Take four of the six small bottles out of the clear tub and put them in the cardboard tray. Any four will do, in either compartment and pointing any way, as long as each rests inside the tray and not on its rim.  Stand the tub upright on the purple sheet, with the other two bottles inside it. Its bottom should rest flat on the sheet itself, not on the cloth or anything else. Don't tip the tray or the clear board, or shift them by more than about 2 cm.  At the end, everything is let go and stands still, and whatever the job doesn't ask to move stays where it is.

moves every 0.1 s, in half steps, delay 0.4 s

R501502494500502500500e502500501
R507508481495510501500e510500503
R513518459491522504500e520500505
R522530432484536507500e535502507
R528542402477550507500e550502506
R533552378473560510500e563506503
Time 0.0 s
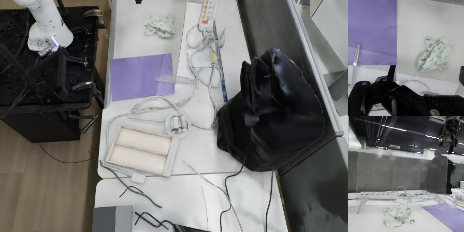C563 R466676474490597522487477596088e357589486

R535560360471570510500e575508496
R532568345470576512500e585514486
R529576334470582512500e591518473
R523584325472586511500e591524456
R518590322476590509500e589528441
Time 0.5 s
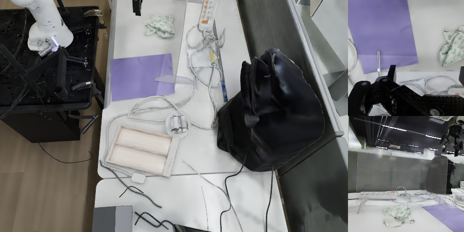C563 R469682460492598515513486598088e363589486

R509596321478592506500e581534427
R500598323482592503500e568538413
R494596331486590501500e554540402
R489592342488586497500e538542397
R488584356491582495500e525544396
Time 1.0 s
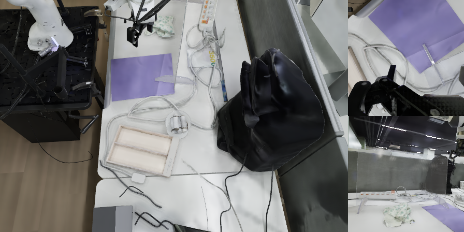C563 R471697429491600503562503579088e376592480

R487576369493578491500e511542399
R486566382496572491500e500542407
R487556397497564489500e492538416
R490544415499554490500e489534428
R495532434498544492500e487526443
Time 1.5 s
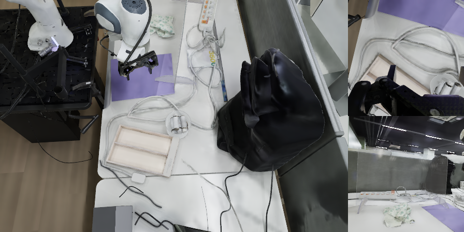C563 R467716399492600500594507534088e384599465

R501518456499530495500e490520462
R505508475498518496500e495512476
R510500487499510497500
R509498493
R506498494
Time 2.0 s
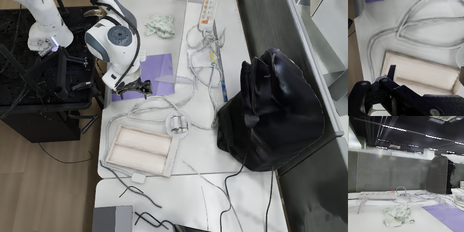C563 R462726383499600501600501499088e383604451

R502498492
R502500492
R500500493
R500500496
hold
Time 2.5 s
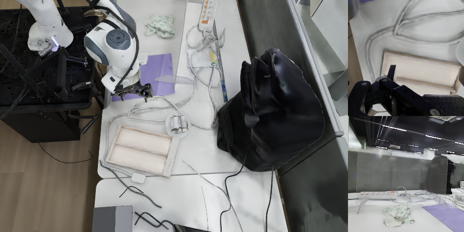C563 R463726381500600501600500494088e382605449

hold
R524510495499500502460
R547522491499500502460
R571534486499500502460
R586542484502498501468
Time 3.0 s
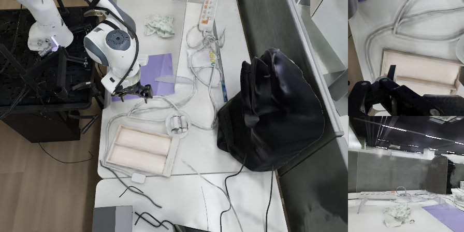C563 R463726380500600500600500493088e382606448

R586544484501498503478
R587544479502500504488
R585544474
R581540474
R582540472
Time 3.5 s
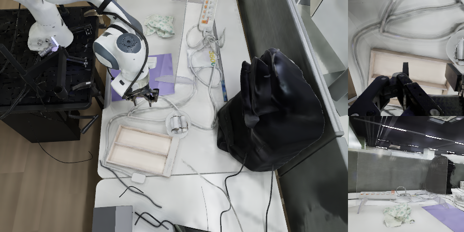C563 R471729379501600499600499493056e385610445

R580540475
R573536478
R562530481499498506500
R550526483499498506500
R541520485497498505500
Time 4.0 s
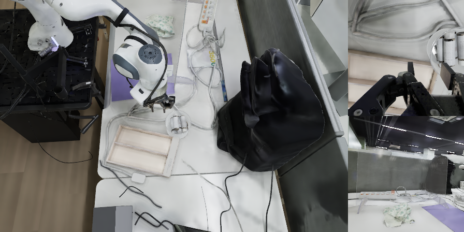C563 R488737375502600501600498492044e396624438

R533516487
R528512491
R525510494499498506500
R522508494499498506500
R521508496499498506500
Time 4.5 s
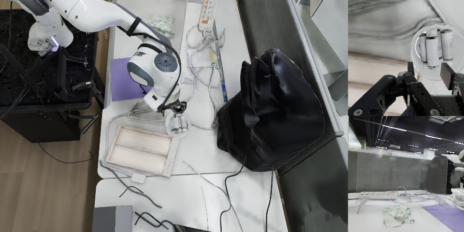C563 R498742373502600501600498492044e403635435

R521508496497498505500
R515508498497498505500
R510506499497498505500
R505502503497498505500
R501500503499498506500
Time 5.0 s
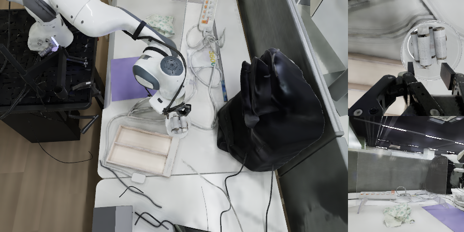C563 R502744371502600501600499492044e406640435

R500498504499496506500
R501498505
R502500504
hold
hold
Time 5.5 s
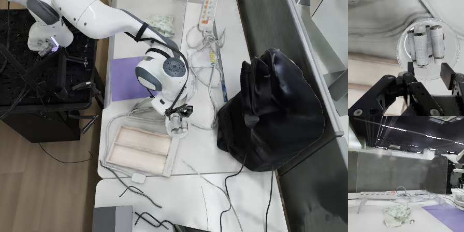C563 R504745371501600500600499492044e408643435

hold
hold
hold
R501498505
R501498505
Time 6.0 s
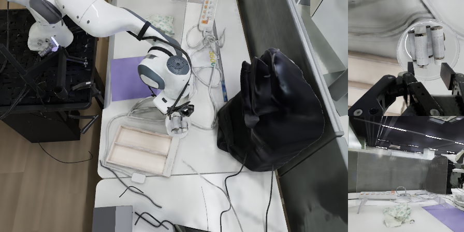C563 R504745371499600499600501493044e409643436

R503516507501494498500
R506534510501488498500
R508554514501482498500
R513570517501478498500
R516570512499482497500
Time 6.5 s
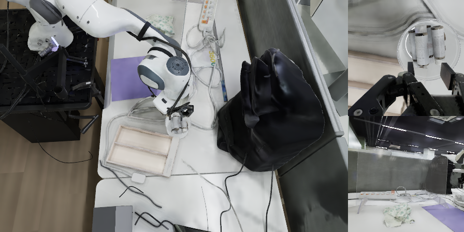C563 R504745371499600499600501494044e409644436

R519566507498486496500
R517554499495492497500
R514546492495494497500
R512538488492496498500
R510534487492498498500
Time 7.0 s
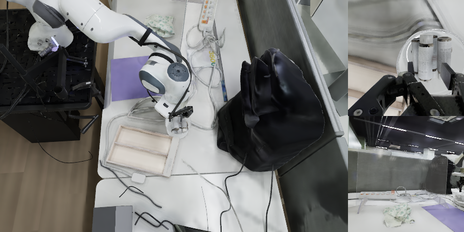C563 R504754374498600502600502504044e410648435

R510524487492498498500
R509516489492498498500
R509514489492498498460
R508514491491498499460
R508514491491498499460
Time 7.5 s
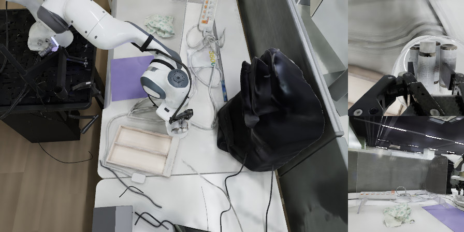C563 R504762375499600503600501506044e411653434

R506512490493498500469
R502510492493498500477
R504510493496500500478
R502510497498502499478
R503510499
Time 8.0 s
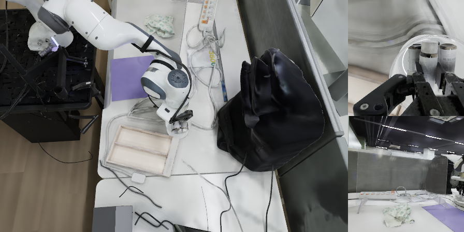C563 R505763374499600502600501507023e412653434

R503508499
R502508501
R502508501
R494496506
R488486512
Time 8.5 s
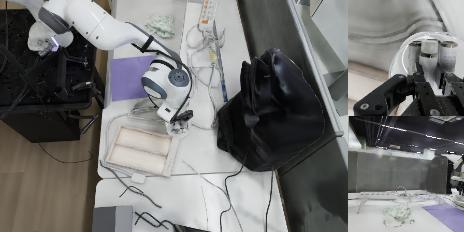C563 R505763373499600500600501508022e412654434

R486466512
R484446516
R481418517
R478396517
R475410518
R472434523505504503490
R472460528507504504490
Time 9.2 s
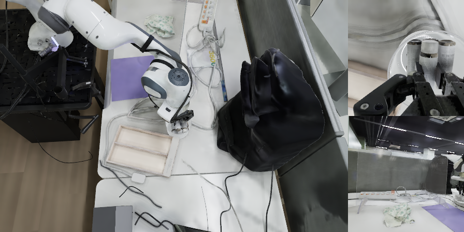C563 R506762373500600499600500508022e412653434

R473476530507504504490
R475480530507504504490
R476478528507504504490
R478478524507504504490
R482484522505502503490
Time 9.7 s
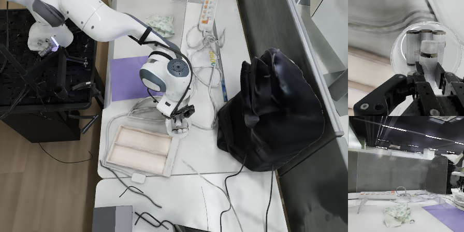C563 R506751371501600496600499509022e410646435

R487496518
R495506513
R498510508
R503508502
R507504497
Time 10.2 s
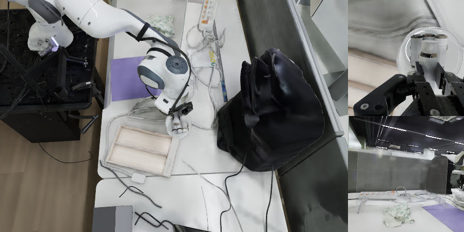C563 R504748374499600498600501507022e408642436

R508502495
R507500492
R507500492
R507500492
R509500493
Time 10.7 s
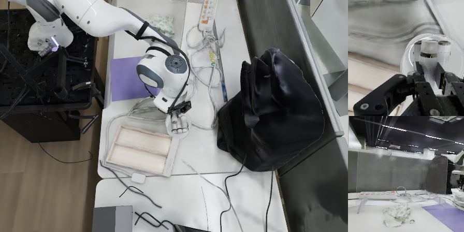C563 R502749376498600500600502507022e408641436

R509502493
R508502495
R507504497
R504506498
R504506498
R503506499
R503504499
hold
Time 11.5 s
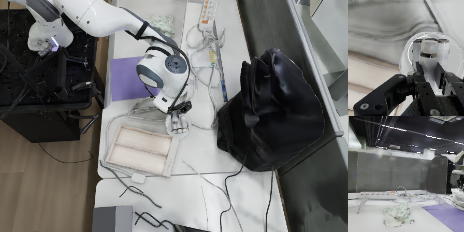C563 R503748375499600499600501507022e408641436

hold
hold
hold
hold
hold
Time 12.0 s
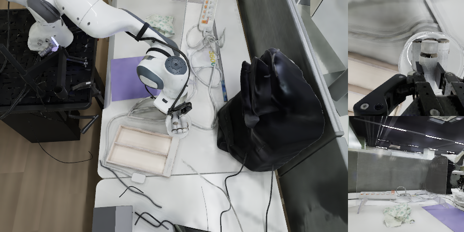C563 R503749375499600500600501506022e408642436

hold
R473500484500486500490
R447498468502474501490
R447498471502478501490
R430498465502472501490
R422496467500466500490
R427494478500468500490
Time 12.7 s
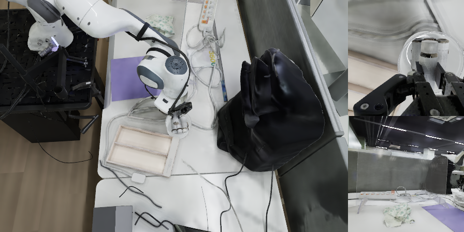C563 R503749374499600499599501510022e408642435

R420490478500464500490
R414488477500460500490
R422488482499464502490
R417494479499462502490
R415500475496458502490
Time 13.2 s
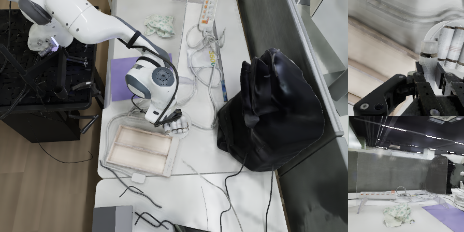C563 R494750366500600500597500526022e403641432

R427500482497462501490
R422506479497460501490
R421508476497458501490
R430506481496462502490
R427510478497462501490
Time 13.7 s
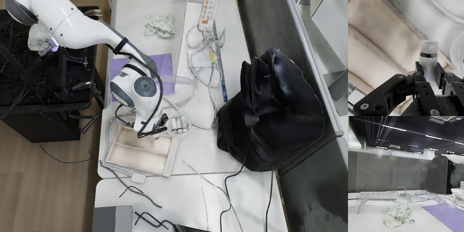C563 R481751358500600501588500547022e396638428

R424512476497458501490
R435510480497462501490
R431514475497460501490
R431516471498458499490
R442516477498464499490
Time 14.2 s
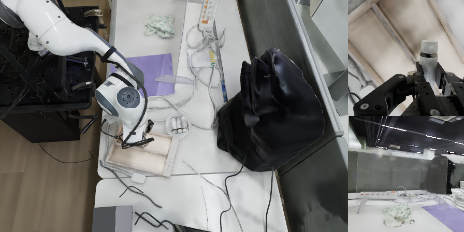C563 R468755351499600501576500565022e389638424

R443528475497462498490
R444540473497460498490
R461532484497470498490
R476544493499480497490
R493554500498490499490
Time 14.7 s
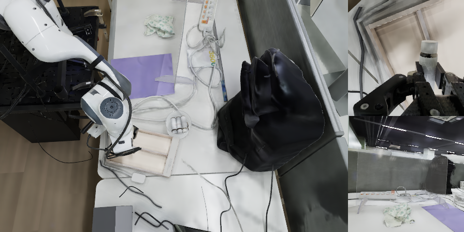C563 R455758344498600501558500581022e382638421

R502550504497494498490
R507546500497496498490
R505526496496496500514
R503510490496496500512
R504498489496498500512
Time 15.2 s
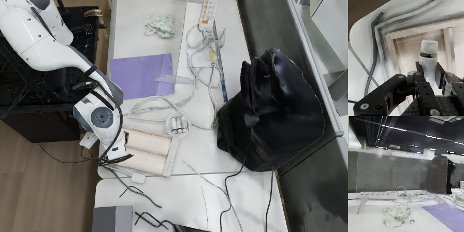C563 R446767341499600502545499589022e378642418

R503494490496498500505
R504496493
R503498495
R504498498
R504498500
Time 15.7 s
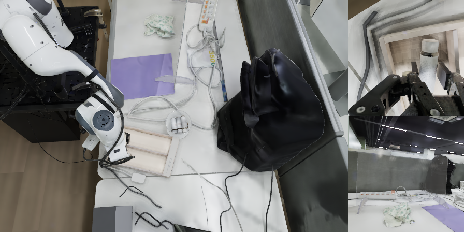C563 R446772341500600502544498590034e378646416

hold
hold
hold
R495474504498506499500
R495448509498510499500
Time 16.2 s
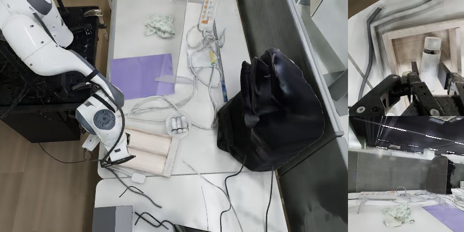C563 R447772340499600500542500591034e378646416

R519424523497524501493
R539408537496536502493
R560418552498540503495
R570436563500538504500
R574452567501538505500
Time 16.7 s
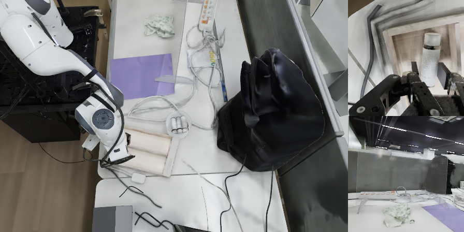C563 R448770340501600500544500590034e378646416

R546470555503528507500
R541474548503528507500
R543472542503530507500
R555466540501534505500
R543468533501526505500
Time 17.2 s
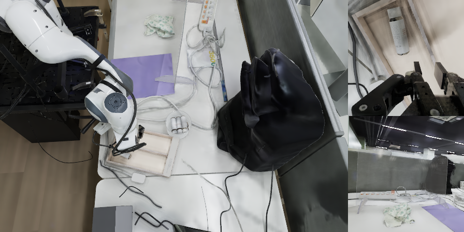C563 R462758345503600496564502577027e383639421

R550468534500528507500
R556470535500530507500
R565468539500536507500
R551474532501526505500
R557480534501528505500
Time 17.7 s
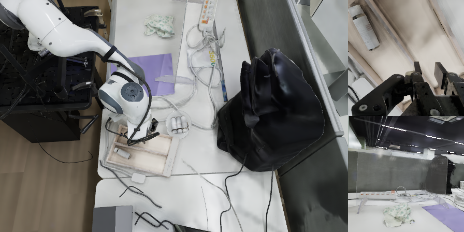C563 R473756351502600495575501566027e389639423

R561488534502530504500
R572494536502534504500
R557498529502526504500
R563500531502528504500
R567500533501530503500
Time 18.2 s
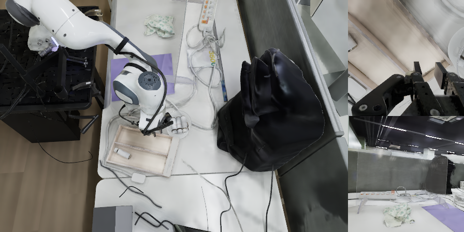C563 R485751358501600493586503552027e397639428

R571500533501530503500
R563500531501526503500
R557500529502522504500
R547498523502520504500
R540498519502518504500
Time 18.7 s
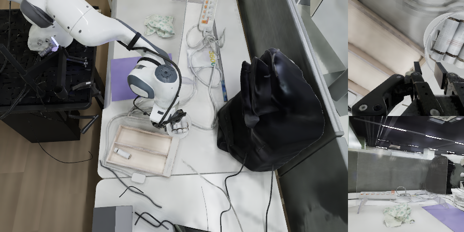C563 R497751363500600492593503536027e404644431

R534498518503516502500
R529498517503512502500
R525498517503510502500
R522498518502510504500
R522496518502510504500
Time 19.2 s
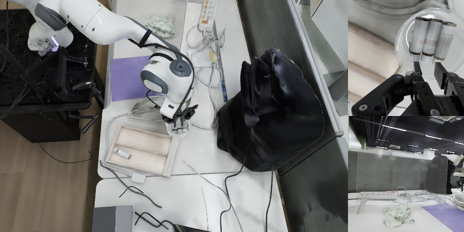C563 R507751367499600491597504524027e411650435

R523496521502510504500
R519496518503508502500
R513496517505504503500
R506496513505502503500
R503496514
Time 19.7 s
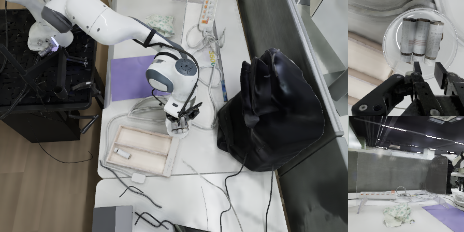C563 R511752368498600491598503518027e414654436

R503496514
R502494515
R503494514
R502496508
hold
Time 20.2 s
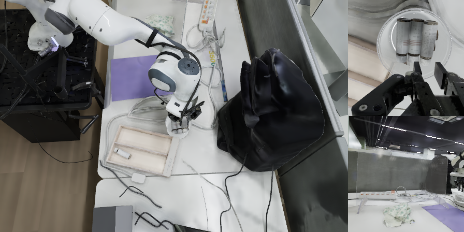C563 R512752368498600491599503516027e415656437

hold
R497502498
R497502498
hold
hold
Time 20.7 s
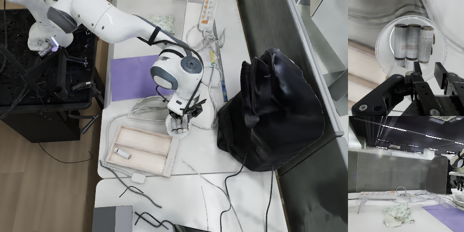C563 R513751370497600492599504515027e416657439

hold
R497514510500502500500
R494526518500504500500
R494528518
R495532516
R498532511499506497500
R499530509498508496500
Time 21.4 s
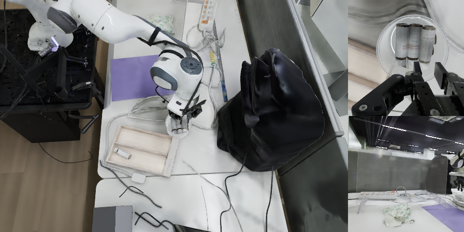C563 R513751370497600492599505516027e416657438

R499528506497508498500
R499522506497506498500
R504518505497506498500
R510516503497506498500
R512516503497506498500
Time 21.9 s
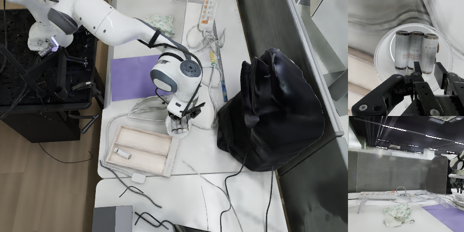C563 R512757372496600494598505517027e416658438

R515514502497506498500
R516508500495506497500
R514504499495506497500
R513502498495506497500
R511500497495506497500
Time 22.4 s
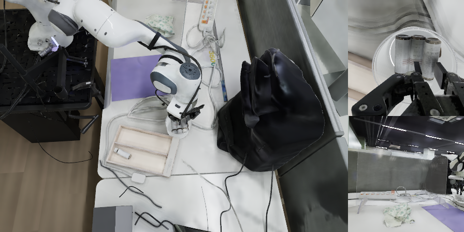C563 R512760373496600494599505516027e417659438

R511502497495506497500
R508502498
R505502499
hold
hold
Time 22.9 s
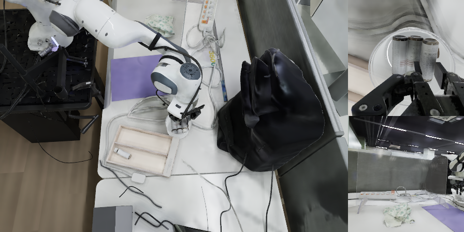C563 R513761373497600494599504515027e417660438

R498500496
R498500496
hold
hold
R498510499
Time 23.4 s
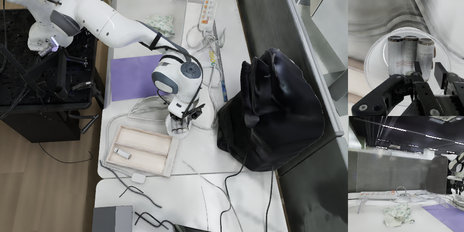C563 R514761374497600493599504513027e417661439

R498518499
R498528499
R499532497
R500528496
R499532497
R498532499
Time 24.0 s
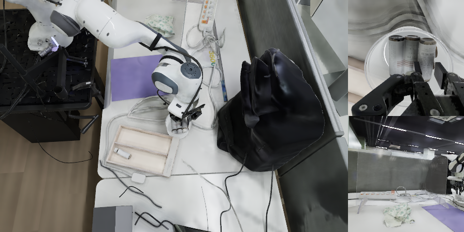C563 R513762373497600492599504514027e417661439

R496530500
R495530501502500501484
R495530501502500501484
R495530501502500501487
R495530504502498501490
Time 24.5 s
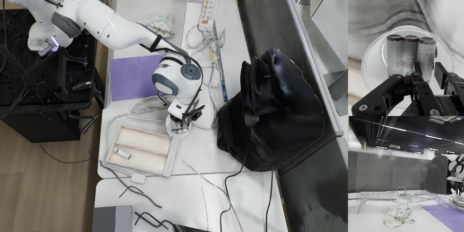C563 R514763373497600492599504513027e418663439

R495530504502498501490
R495530504502498501490
R495530504
R495530504
R495528504
R495528504
R491514507
R488500512
R487474513
R487448518
R489418519
R488394521
R483412520
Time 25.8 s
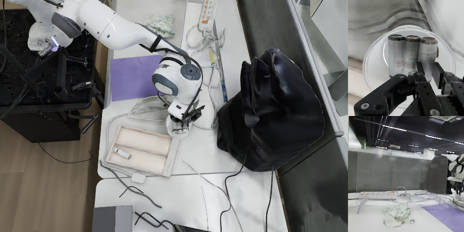C563 R514763372497600491599504513021e418662439

R477440523507500504490
R473472526509500505490
R475490527509502505490
R477496526510502503490
R479492523510500503490
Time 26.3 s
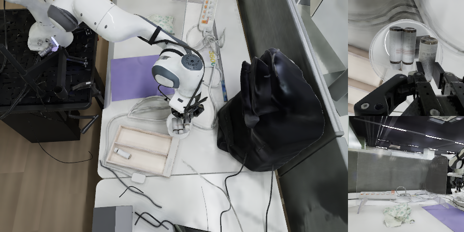C563 R516751372499599489599503514021e417656440

R483490520508500502490
R486492515506500501490
R492496514
R497502510
R500504507
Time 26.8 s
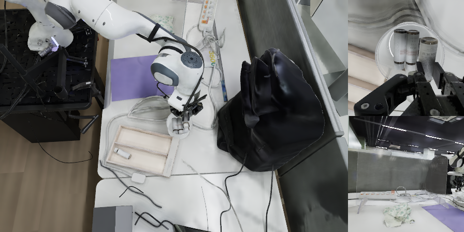C563 R514750373498599490599504513021e416652439

R503504502
R504504498
R505502496
R505500496
R505500496
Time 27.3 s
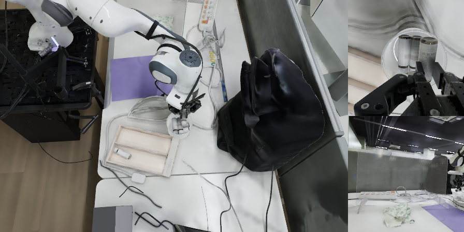C563 R512749375497600493599504513021e415649439

R505500496
R505500496
R505502496
R505500496
R505500496
R505502496
R503502495
R503502495
R502502497
R502502497
R501504498
R501504498
R478504478500486500490
R458504457500472500490
R457502458500474500490
R444502453502468501490
R437500458502462501490
R444496469502464501490
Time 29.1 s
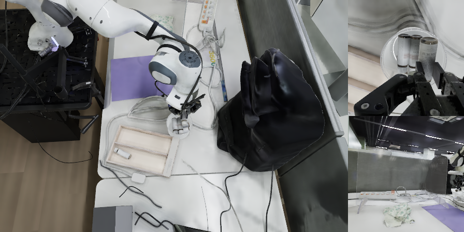C563 R512749374497600492599504516021e414649438

R436494467502462501490
R431490464500458500490
R437486472499462502490
R432488466499460502490
R428492464499456502490
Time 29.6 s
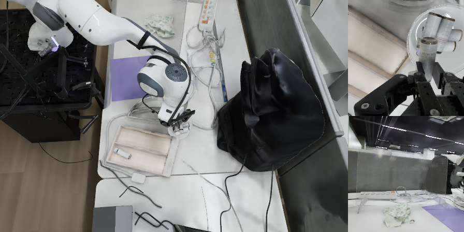C563 R503750362500600493594503535020e409649433

R439492473498460503490
R435502468498458503490
R434512466498456503490
R446512473499460502490
R447522468497458501490
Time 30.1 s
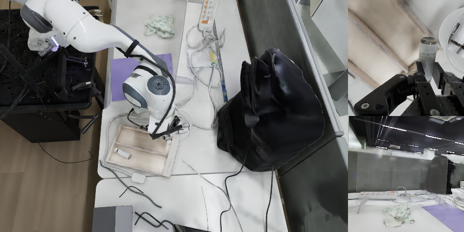C563 R492751352503600495583500555020e402647428

R448530462497456501490
R456530469497462501490
R454536463498458499490
R455540459498454499490
R466532463498462499490
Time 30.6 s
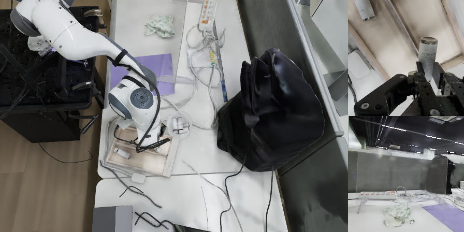C563 R481754344504600496568500573020e396648424

R478542471498474499490
R490552478497482498490
R501552487496488500490
R508548491496492500490
R509528493496494500514
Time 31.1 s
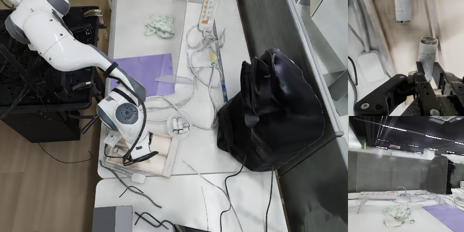C563 R471761337505600498549499587020e391652420

R510510492495496501511
R511498493495496501511
R509496496496496502500
R508496498496496502500
R507498500496496502500
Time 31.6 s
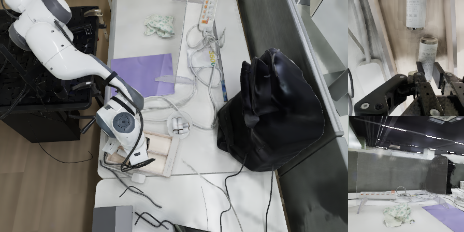C563 R469770335506600499545498589025e390659418

R504500500
hold
hold
hold
hold
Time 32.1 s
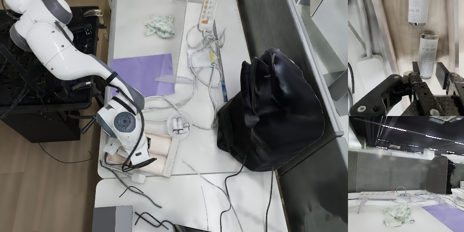C563 R470770335506600497543500590031e390659418

R497474505502506501500
R497452510502510501500
R509434524503524502500
R520420540502538504500
R535426558504546505500
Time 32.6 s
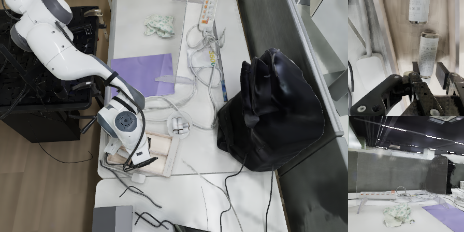C563 R470770334506600497543501590031e391659418

R547436574506548506500
R535456567506536506500
R535462567506538506500
R531464565507542504500
R519470553507536504500
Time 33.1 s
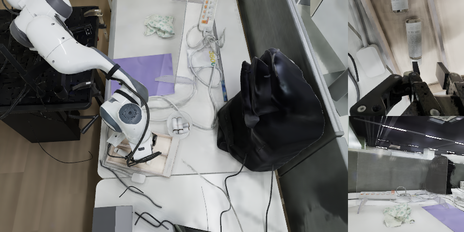C563 R477760337506600495558501582031e392655420

R526472558506538506500
R533474562506542506500
R525478552506536506500
R534482555506538506500
R541486557504542505500
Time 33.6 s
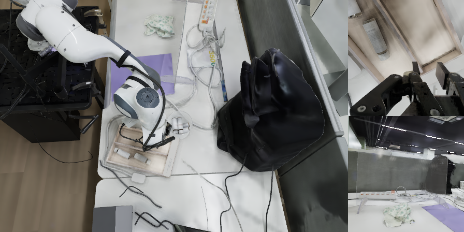C563 R488754347504600496575499567031e398651424

R532488544505536503500
R537492548505536503500
R536494545505536503500
R537496543505536503500
R527498532503526502500
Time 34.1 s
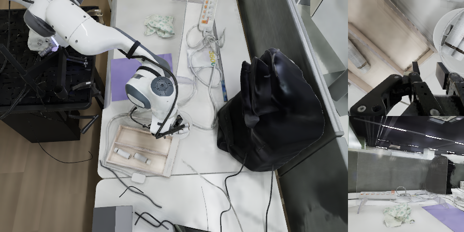C563 R496752357502600497588500548031e404651428

R524502526504524500500
R519502523504522500500
R517502519506520501500
R515502518506518501500
R515502518504516500500
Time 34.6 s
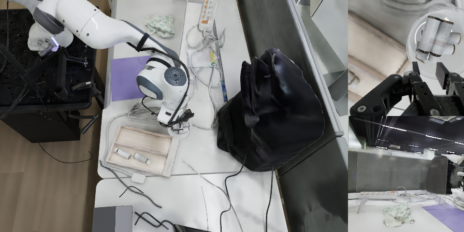C563 R504751364500600497595501532031e409652432

R515502518504514500500
R513502517504514500500
R511502516504514500500
R508502514504512500500
R503502511504510500500
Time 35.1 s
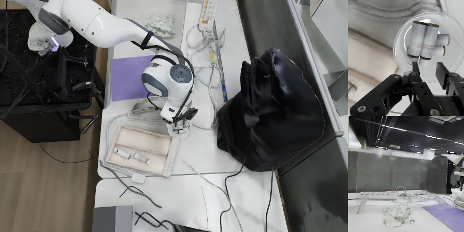C563 R508751368500600498597501523031e412654434

R500500507504506500500
R497500505504506500500
R497500505503504502500
R497500505503504502500
R497500505
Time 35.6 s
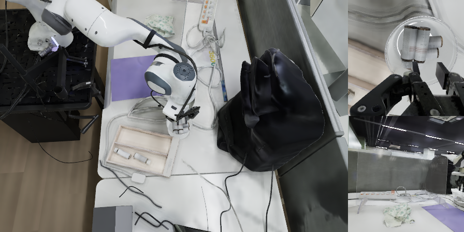C563 R510752369500600498598501518031e413655435

R500500504
hold
hold
hold
hold
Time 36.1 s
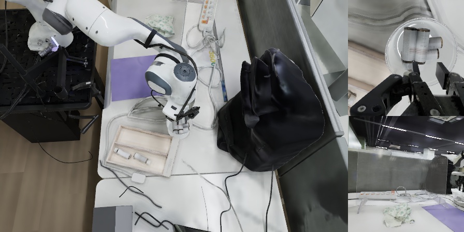C563 R510752370499600499599501516031e414656436

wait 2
R501514510501504498500
R503528518501508498500
R503528518500508500500
R503536514
R504536509
R504536505
R503532502
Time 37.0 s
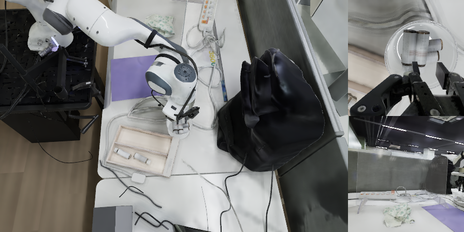C563 R510752371499600500599501515031e414656436

R504524500
R505520499
R505520499
R507522497
R507524497
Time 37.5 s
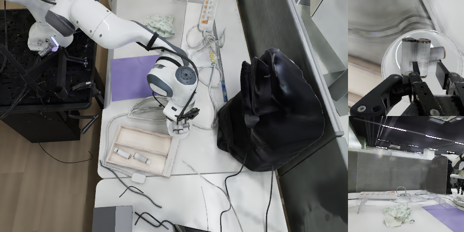C563 R510759373498600501599502513031e415658436

R508518495
R508512495
R509506493
R509504493
R509502493
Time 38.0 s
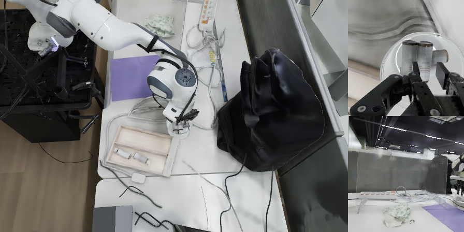C563 R509762374497600501599502513031e415660436

R509504493
R506504494
R504504498
hold
hold
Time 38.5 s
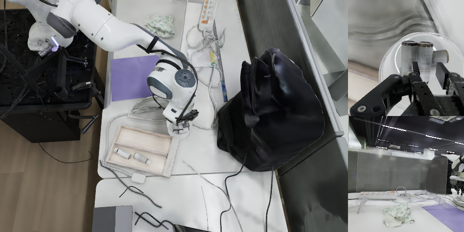C563 R510763373498600501599502512031e415660436

hold
hold
hold
hold
hold
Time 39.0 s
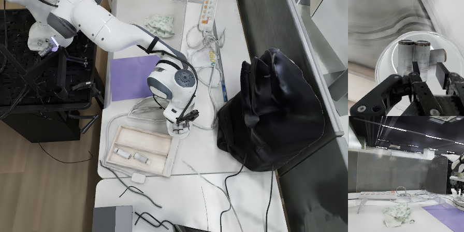C563 R511763373499600500599501512031e415661436

hold
R500508500
R502518501
R504528500
R507534500
R507534497
R503534495
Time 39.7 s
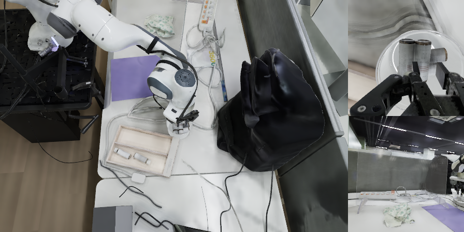C563 R510763373499600499599501512031e415661436

R501526494
R500516493
R498516496
R497516498
R497516498502502501469
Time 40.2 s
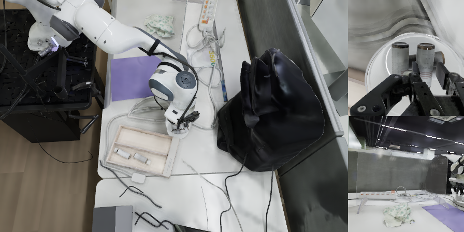C563 R511767374499600500599501512031e416664437

R497514498502500501469
R496514500502500501471
R496512502502500501478
R495512504502500501478
R495512504502500501478
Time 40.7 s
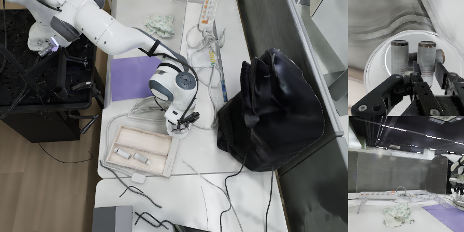C563 R512767373500600499599500512026e416665437

R495510504
R495510504
R495510504
R495510504
R490496508
R484482511
R483452513
R483422513
R484388511
R484366511
R479392516
R476426521507500504490
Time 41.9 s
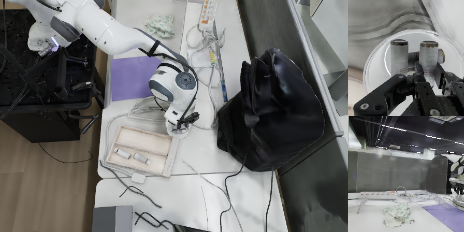C563 R512767373500600499599500512022e416664437

R477462526508500502490
R479482527508500502490
R483488525509500501490
R485482521509500501490
R488482521507500500490
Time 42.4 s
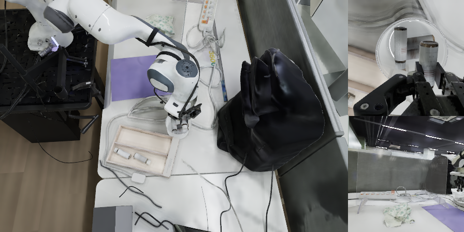C563 R512751371500600496599500512022e415655437

R488488521506500501490
R489500522505500503490
R493508516
R497512510
R501510503
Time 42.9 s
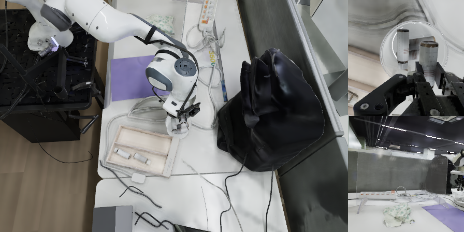C563 R511749372500600498599500511022e413652437

R502504497
R503502495
R504500493
R504500493
R504500493
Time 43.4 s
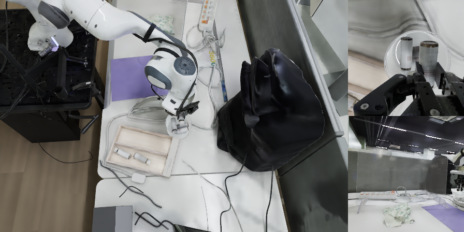C563 R509749375499600500599501512022e413649437

R504500493
R504500493
R505502496
R504502498
R503504499
R503504499
R503504499
R503504499
hold
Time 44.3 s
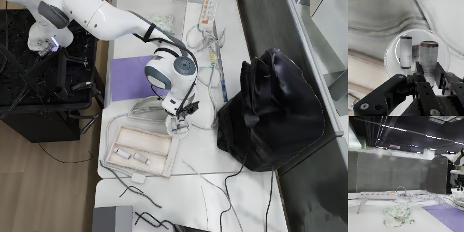C563 R510748374499600500599501511022e413649437

hold
hold
hold
hold
hold
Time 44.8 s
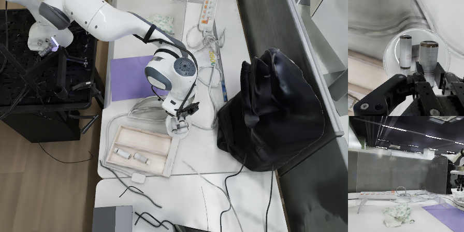C563 R510749374499600500599501511022e413650437

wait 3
R473498495501486498490
R447498487501472498490
R418498481501458498490
R398494479501450498490
R417490490501460498490
R415486498500458500490
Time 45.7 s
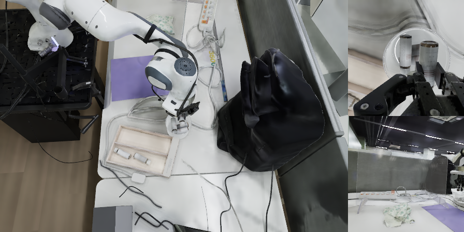C563 R509750373499600500599501514022e412650436

R415484503498454499490
R434486509497462498490
R424488503497458498490
R414492500496452500490
R404502497496444500490
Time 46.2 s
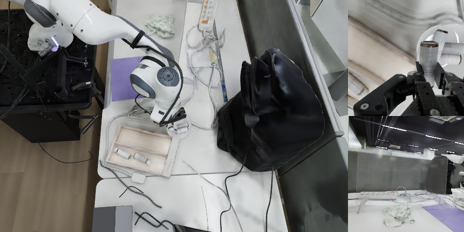C563 R496751367499600502594501535022e405643432

R399510493497442498490
R401518495495440497490
R405524495495440497490
R432514504495454497490
R436514506495454497490
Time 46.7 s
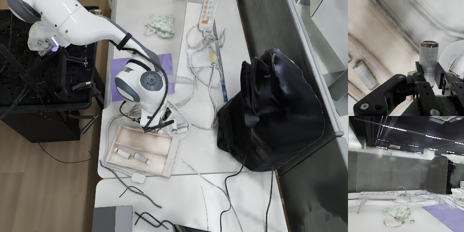C563 R484751364498600502584500554022e398637430

R437514504495450497490
R452506506495458497490
R453518505496460495490
R456530504496460495490
R470544508496468495490
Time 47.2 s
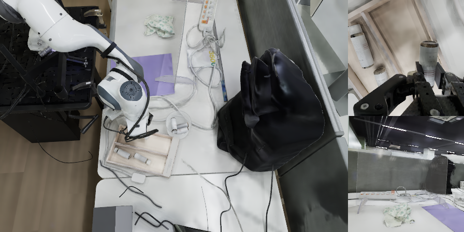C563 R466759360498600502564500577022e388634425

R485558510496478495490
R501554510496484495490
R509546508496488495490
R511526504494490494515
R513508498493490496515
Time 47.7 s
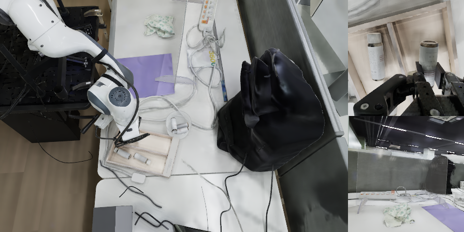C563 R456765358497600502549500587022e383635423

R512496495493490496515
R513492494493490496508
R512492495493490496500
R512494495493490496500
R511494502495492497500
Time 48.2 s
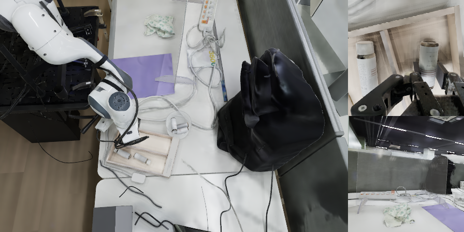C563 R455773360498600503547498588033e383639421

R509496505497496498500
R504498509
R499500509
R496500507
R493474508500504500500
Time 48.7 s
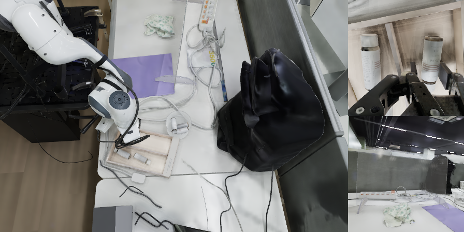C563 R457772358499600500544501590037e383639421

R490448508500508500500
R499426509496524502500
R509414512495538504500
R530420520497548505500
R549432527498552508500
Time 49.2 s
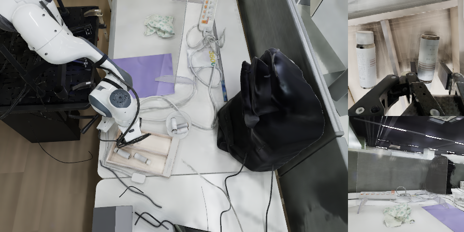C563 R458772359500600500543501590037e383638421

R568444531498554508500
R579452528498556508500
R584458520496558507500
R586460512496558507500
R588468508496558507500
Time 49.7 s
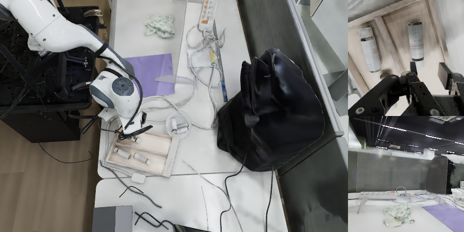C563 R463760361499600495560504580037e385631426

R591476508496558507500
R597490509497556505500
R601504511497556505500
R574512505500542504500
R570516504500540504500
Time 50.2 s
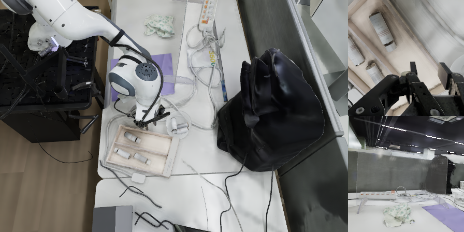C563 R478751366495600492582509557037e395631431

R563514503501538503500
R563512503501538503500
R552510503502530504500
R546510504502526504500
R542510504503524502500
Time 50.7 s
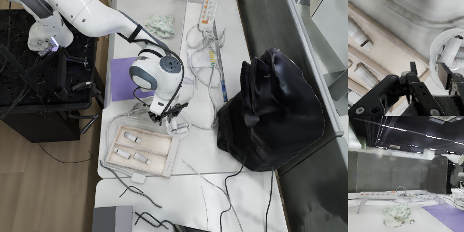C563 R492750368491599490593512534037e405638435

R539510505503522502500
R535510507503520502500
R533508508503520502500
R530508508502518501500
R529508510502518501500
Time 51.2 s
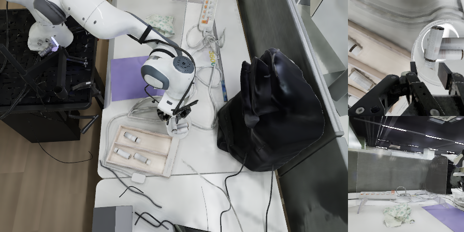C563 R500750369488599490597514520037e412646437

R526508511503518502500
R520508510503514502500
R515508509503512502500
R511508509503508502500
R507508509503508502500
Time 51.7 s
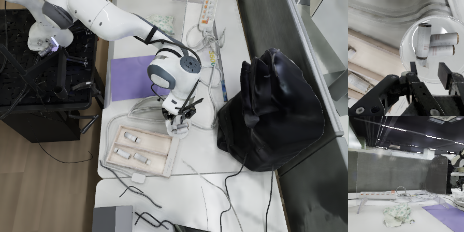C563 R505750369487599490598514512037e415652438

R504506509505508503500
R503506511505506503500
R507504509504506500500
R508500502
R505496499
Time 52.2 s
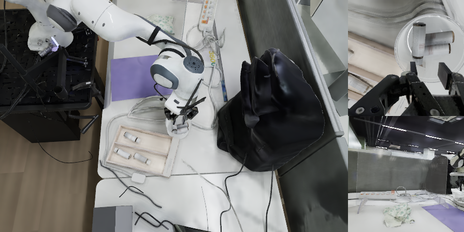C563 R506751369487599490599514510037e417656439

R500494496
R499496497
hold
hold
hold
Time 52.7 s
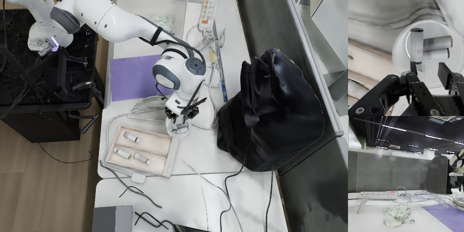C563 R507752371486599492599515507037e418659440

hold
R494516510500496500500
R489530519500492500500
R486548520500492500500
R484558516498492499500
R483556506497492501500
R483554497497494501500
R486548492
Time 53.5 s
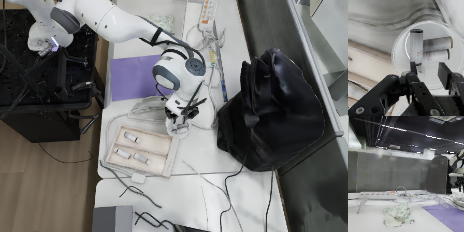C563 R507754371486599493599515508037e418659440

R490544489497496498500
R493538489495496497500
R494534487495496497500
R494522490497496498500
R498514492497496498500
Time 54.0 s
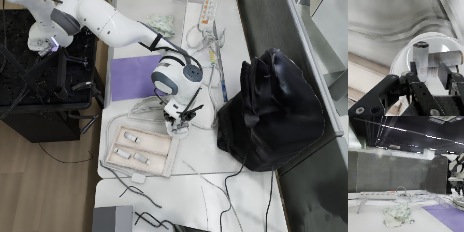C563 R505763373485599493598516509037e418661440

R498512492497496498463
R498512492497496498463
R497512493497496498466
R497512493497496498476
R496512495496496500477
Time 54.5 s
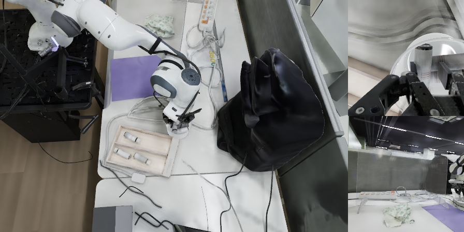C563 R504768373485599493598515509036e418663439

R494512499497496501477
R495512501497496501477
R495512501
R495512501
R493512503
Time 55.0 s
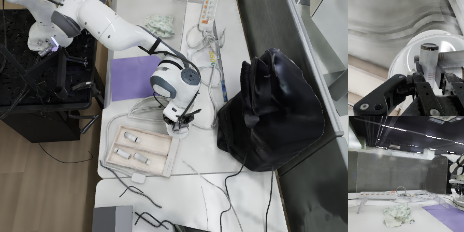C563 R504768372486599492598515509023e418663439

R493512503
R489498510
R483484518
R485452521
R488422523
R497388524
R505364524
R497390524
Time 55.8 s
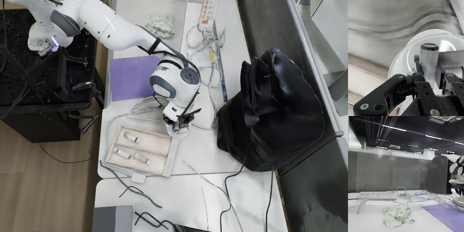C563 R504768372487599491598514510023e417661439

R491426523
R485464521
R483484520
R487490518
R491484515
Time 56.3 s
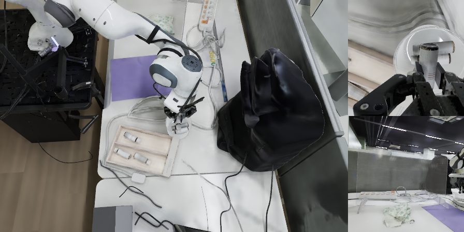C563 R506752373488599489598513511023e416652440

R493480512
R495482509
R494488506
R496496502
hold
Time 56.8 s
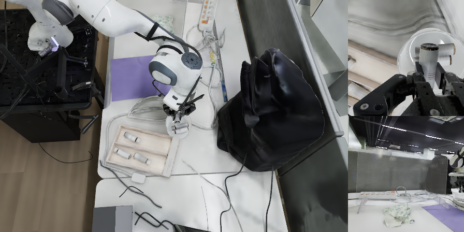C563 R505751374487599491598514511023e415649440

R499506497
R502504497
R503502495
R505502496
R505502496
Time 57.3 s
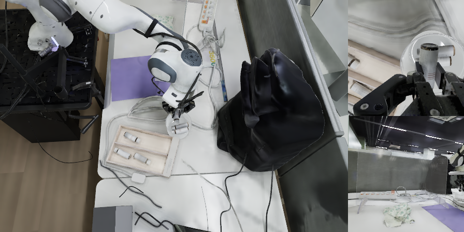C563 R504749376486599491598515511023e415646440

R505502496
R505502496
R505502496
R505502496
R504502498
R504502498
R504502498
R504502498
R504502498
R504502498
R504502498
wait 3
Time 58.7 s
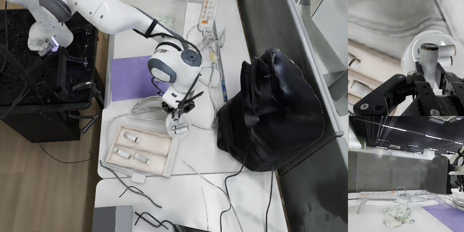C563 R503749375486599491598515511023e415646440

hold
hold
hold
R484500488503484499490
R466500475504468498490
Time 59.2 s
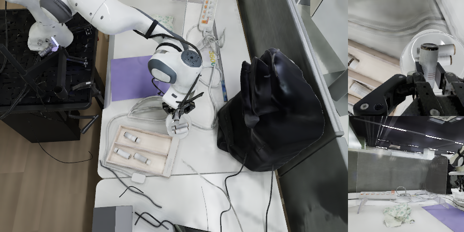C563 R504749375486599491598515511023e414647440

R451500461506456494490
R437500458507450492490
R426494460508446495490
R423488468508444495490
R425486474508442495490
R427486478506442494490
R428494480505442496490
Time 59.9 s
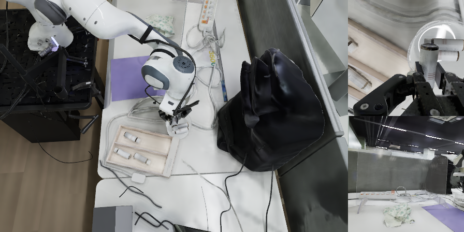C563 R500751368491599490595512529023e411646436

R430500481505442496490
R438514486505442496490
R446522489505442496490
R455536494506442494490
R464548495506442494490
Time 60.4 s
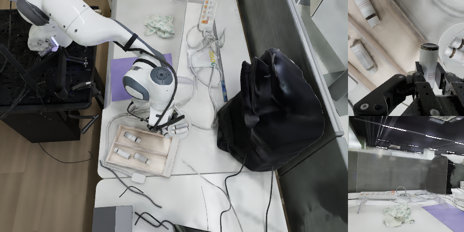C563 R491751359497600491582507556023e402641431

R473564498504450493490
R480574498504458493490
R487580502503472495490
R493580503502482497490
R499564502500488496490
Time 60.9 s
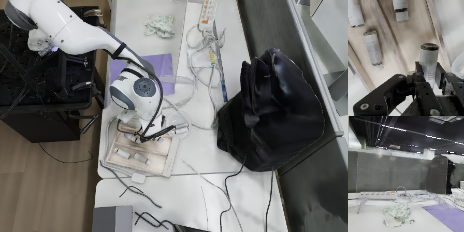C563 R482755355502600494559503581023e394641426

R504548498499492497490
R501526494499494497514
R501510491498496499512
R502500492498496499512
R501500494498496499505
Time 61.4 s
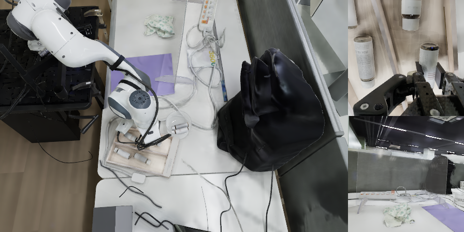C563 R479771355505600498545500589023e393649422

hold
hold
hold
hold
hold
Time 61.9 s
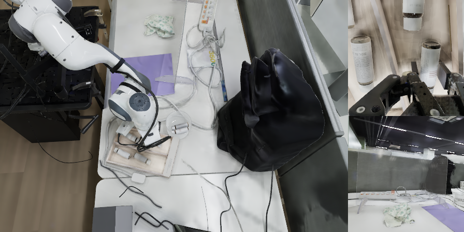C563 R479773354505600498545500589035e393651421

hold
hold
R495478501500502500500
R494458506500506500500
R495432509503518499500
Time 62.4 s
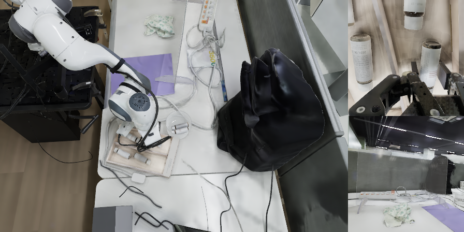C563 R479773354506600497543500590035e393651421

R496412514507532500500
R501404526512544500500
R502404536515548502500
R511416548517550503500
R519428553517550503500
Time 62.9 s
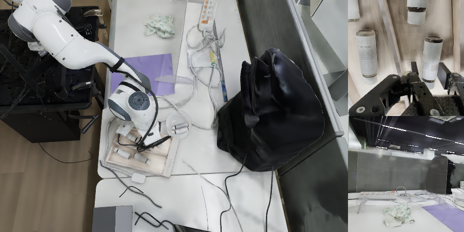C563 R480769352507600496546500589035e393650422

R530450560514550504500
R532466559514544504500
R531478553514540504500
R514484539511528504500
R509488528510524503500
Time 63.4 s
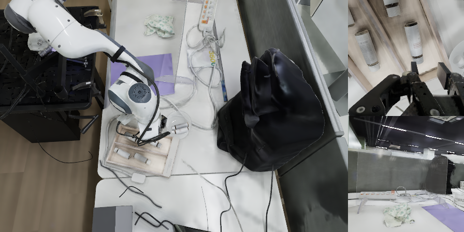C563 R485755354509600499567495574035e394643424

R506490522507522504500
R506492522507522504500
R507494523507522504500
R509494524509520505500
R507494523509518505500
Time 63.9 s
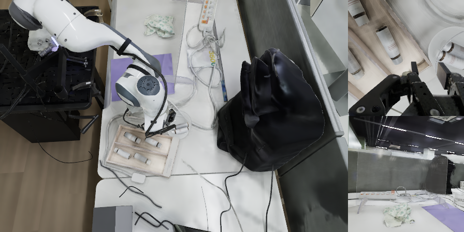C563 R492752361510600502579491561035e397642427

R508496521507518504500
R506498517508516502500
R501498514508514502500
R497498512507512504500
R495500509507510504500
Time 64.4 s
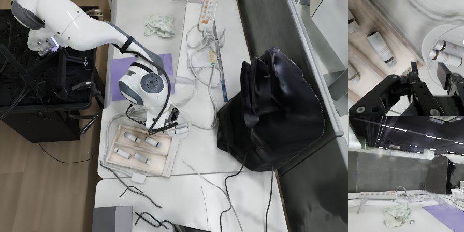C563 R494752363510600502583491554035e398642428

R494500510507508504500
R496500511505508503500
R496500511505508503500
R495498509505506503500
R496498507
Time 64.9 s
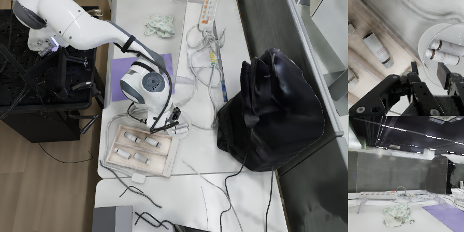C563 R495752364510599503585490551035e399642428

R496498502
hold
hold
hold
hold
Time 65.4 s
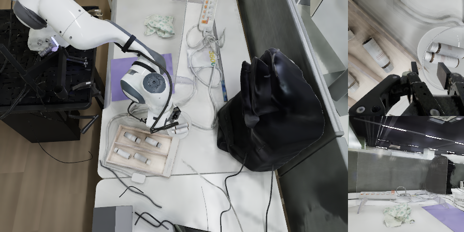C563 R495752365509600505587490549035e399642428

hold
R505518499
R512536500
R515554498
R518568497
R517562494
R517550491
R514530488
R513514487495500497500
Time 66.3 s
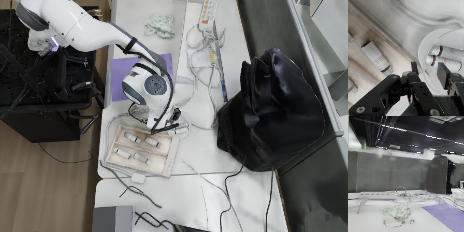C563 R495754366508600506587491548035e400644428

R511506486495500497466
R508502486495500497466
R507504488495500497468
R506506490495500497479
R505506491497498498488
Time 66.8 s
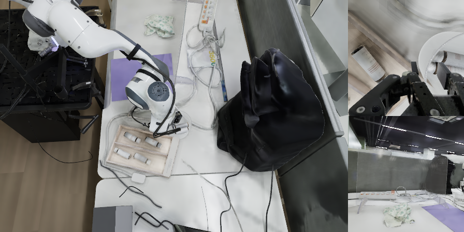C563 R496763367507600507587491548033e403650428

R503506495497498498495
R503506495
R502506497
R499506497
R498506499
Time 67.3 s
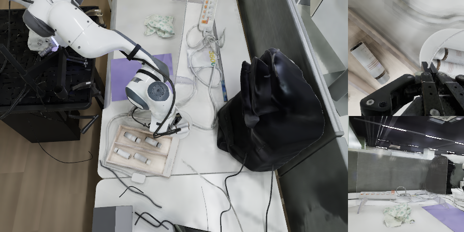C563 R497763366508599506587490548005e403651428

R498506499
R497506501
R489494507
R480482514
R479452516
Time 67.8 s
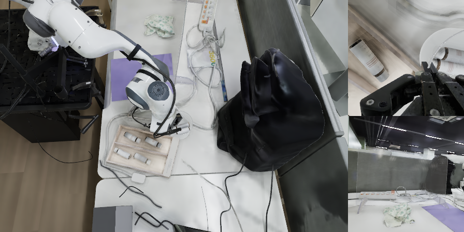C563 R498763365509600505587490548005e403650428

R478424517
R478392517
R477368519
R474390524505502503496
R471422529507502504496
R472456532509502505496
R473478533509500505496
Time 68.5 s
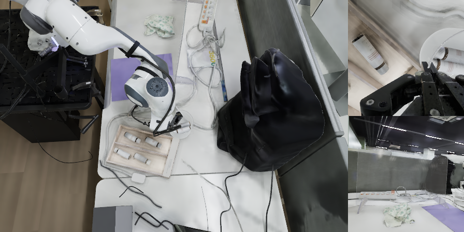C563 R498756364510599503587490549005e402647428

R476484532510500503496
R478482529508500502496
R480478525508502502496
R485480521506502501496
R491488515
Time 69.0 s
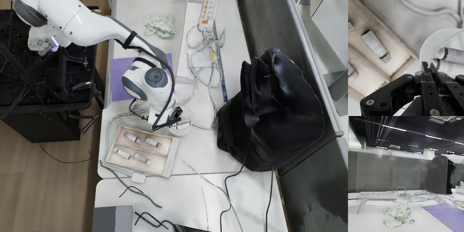C563 R498747364510600501587491549005e400641429

R498496508
R501504503
R503506499
R505506496
R506504494
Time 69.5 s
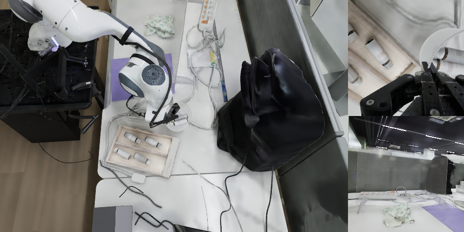C563 R495744367508600505587490548005e398637430

R506504494
R506504494
R506504494
R506504494
R506504494
R506504494
R506502494
R506502494
R506500494
R505500496
hold
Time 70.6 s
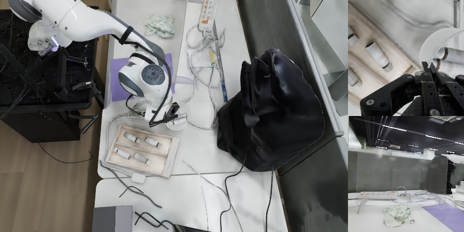C563 R494744368508600505587490548005e398636430

hold
hold
hold
hold
hold
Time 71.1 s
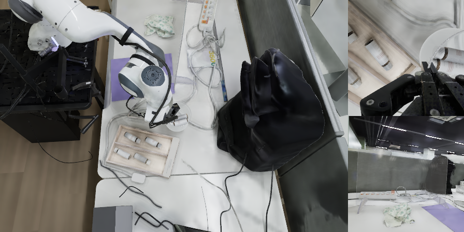C563 R495744367509599505587490548005e398637430

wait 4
R485498517
R473496533
R455492557
R437484579
R427476584
R419470594
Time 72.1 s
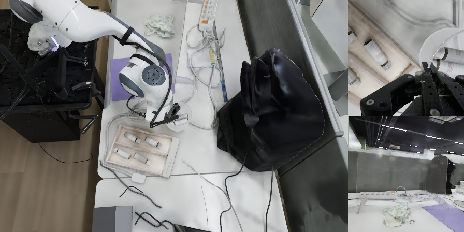C563 R495744367509599505587490548005e398637430

R413468599
R408470604
R420476587
R420476587
R419478589
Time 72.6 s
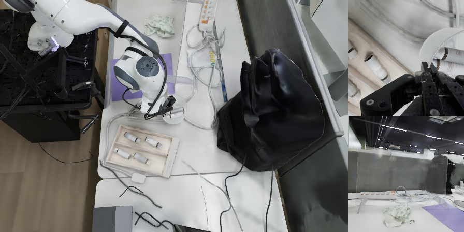C563 R490744377509599505586489549005e393628433

R417478597
R428480583
R424480585
R423480587
R418480595
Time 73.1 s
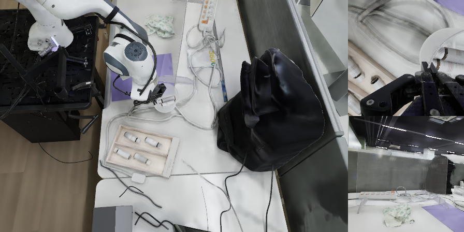C563 R480742390509599506587489549005e387616439

R428482578
R424484581
R423484582
R418486591
R427488575
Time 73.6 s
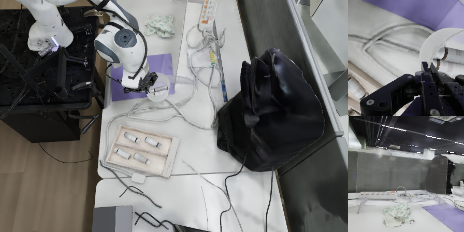C563 R472741403510599507587488549005e382608446

R423490575493498503496
R422492577493498503496
R418494584495496501496
R427494568495496501496
R423498566493496503496
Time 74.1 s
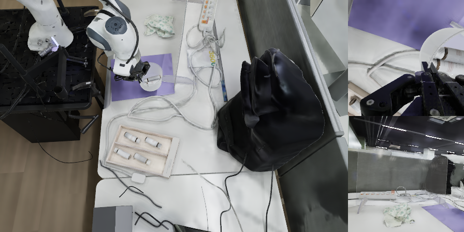C563 R464740416510599507588488547005e378601455

R421502567493496503496
R416506575493496503496
R426504558491496504496
R426524549490496506496
R431542542490496506496
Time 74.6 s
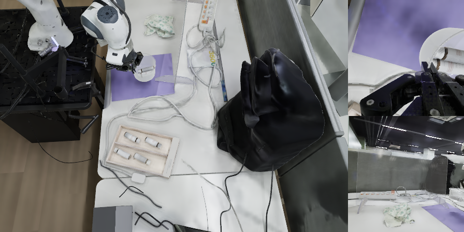C563 R456740429510599508588487546005e376596465

R435554543492498502496
R448574537493498503496
R464588530
R477574523
R485568521
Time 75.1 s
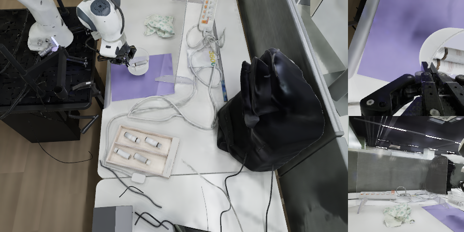C563 R447744440510599507587488548005e375594472

R491558515
R497546510
R499538509
R501524510500498500532
R501512510500498500532
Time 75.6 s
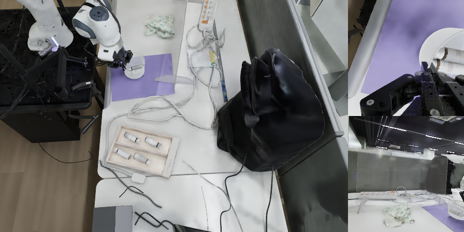C563 R442757443509600505587490548005e379598463

R499504509500498500530
R496502507498498499520
R495502509500498500511
R494502510
R493502512
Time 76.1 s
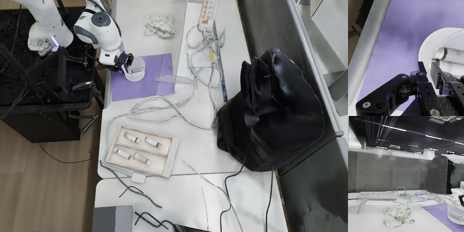C563 R442762443509599505587490548016e384601459

R492502509
R491500507
R493500503
R495498501
hold
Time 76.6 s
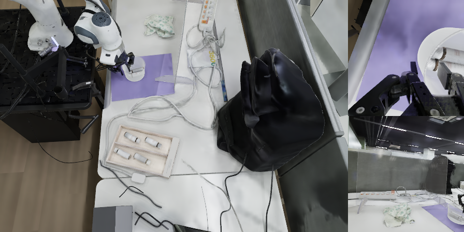C563 R442762444509599505587490549036e384601458

hold
R497476498
R497456498
R489422496
R476396490
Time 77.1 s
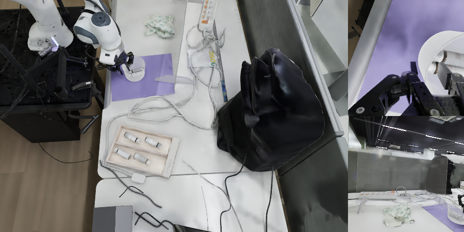C563 R441763444508599506587490549036e384601458

R461376488494498506500e453432723
R447368487493496508500e475448800
R443368494493494508500e484468821
R448364502492494505500e479490820
R465388505492492502500e481504763
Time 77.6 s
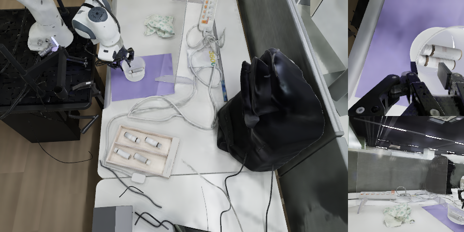C563 R443754445512599508588486546036e377597464

R486416503489490498500
R497448505489492498500
R502476513498492496500
R508488518502494497500
R512492519505494496500
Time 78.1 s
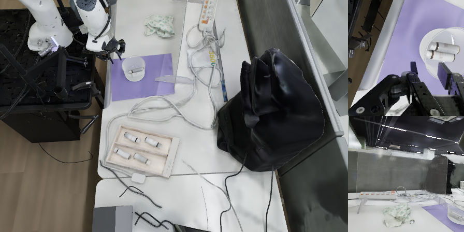C563 R435737442508599507589490545036e373591496

R514492515505496496500
R514492511502496497500
R510494506
R508494502
R507496500
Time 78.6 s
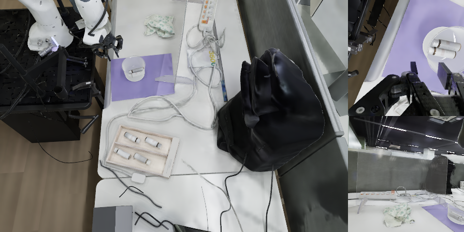C563 R434733442507600504588492547036e372593509

R504498498
hold
hold
hold
hold
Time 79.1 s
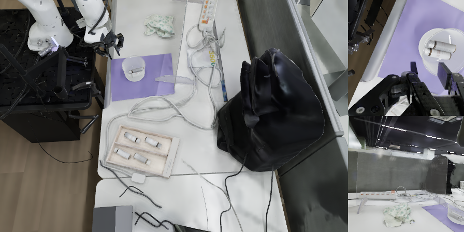C563 R435732443508600504587491549036e371593510

hold
hold
hold
hold
hold
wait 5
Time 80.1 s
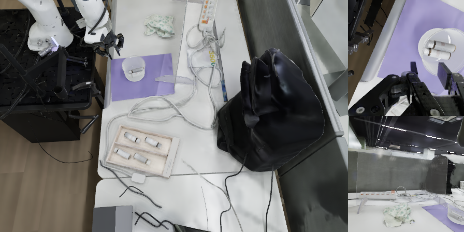C563 R435732443508600505587490548036e371593510

done
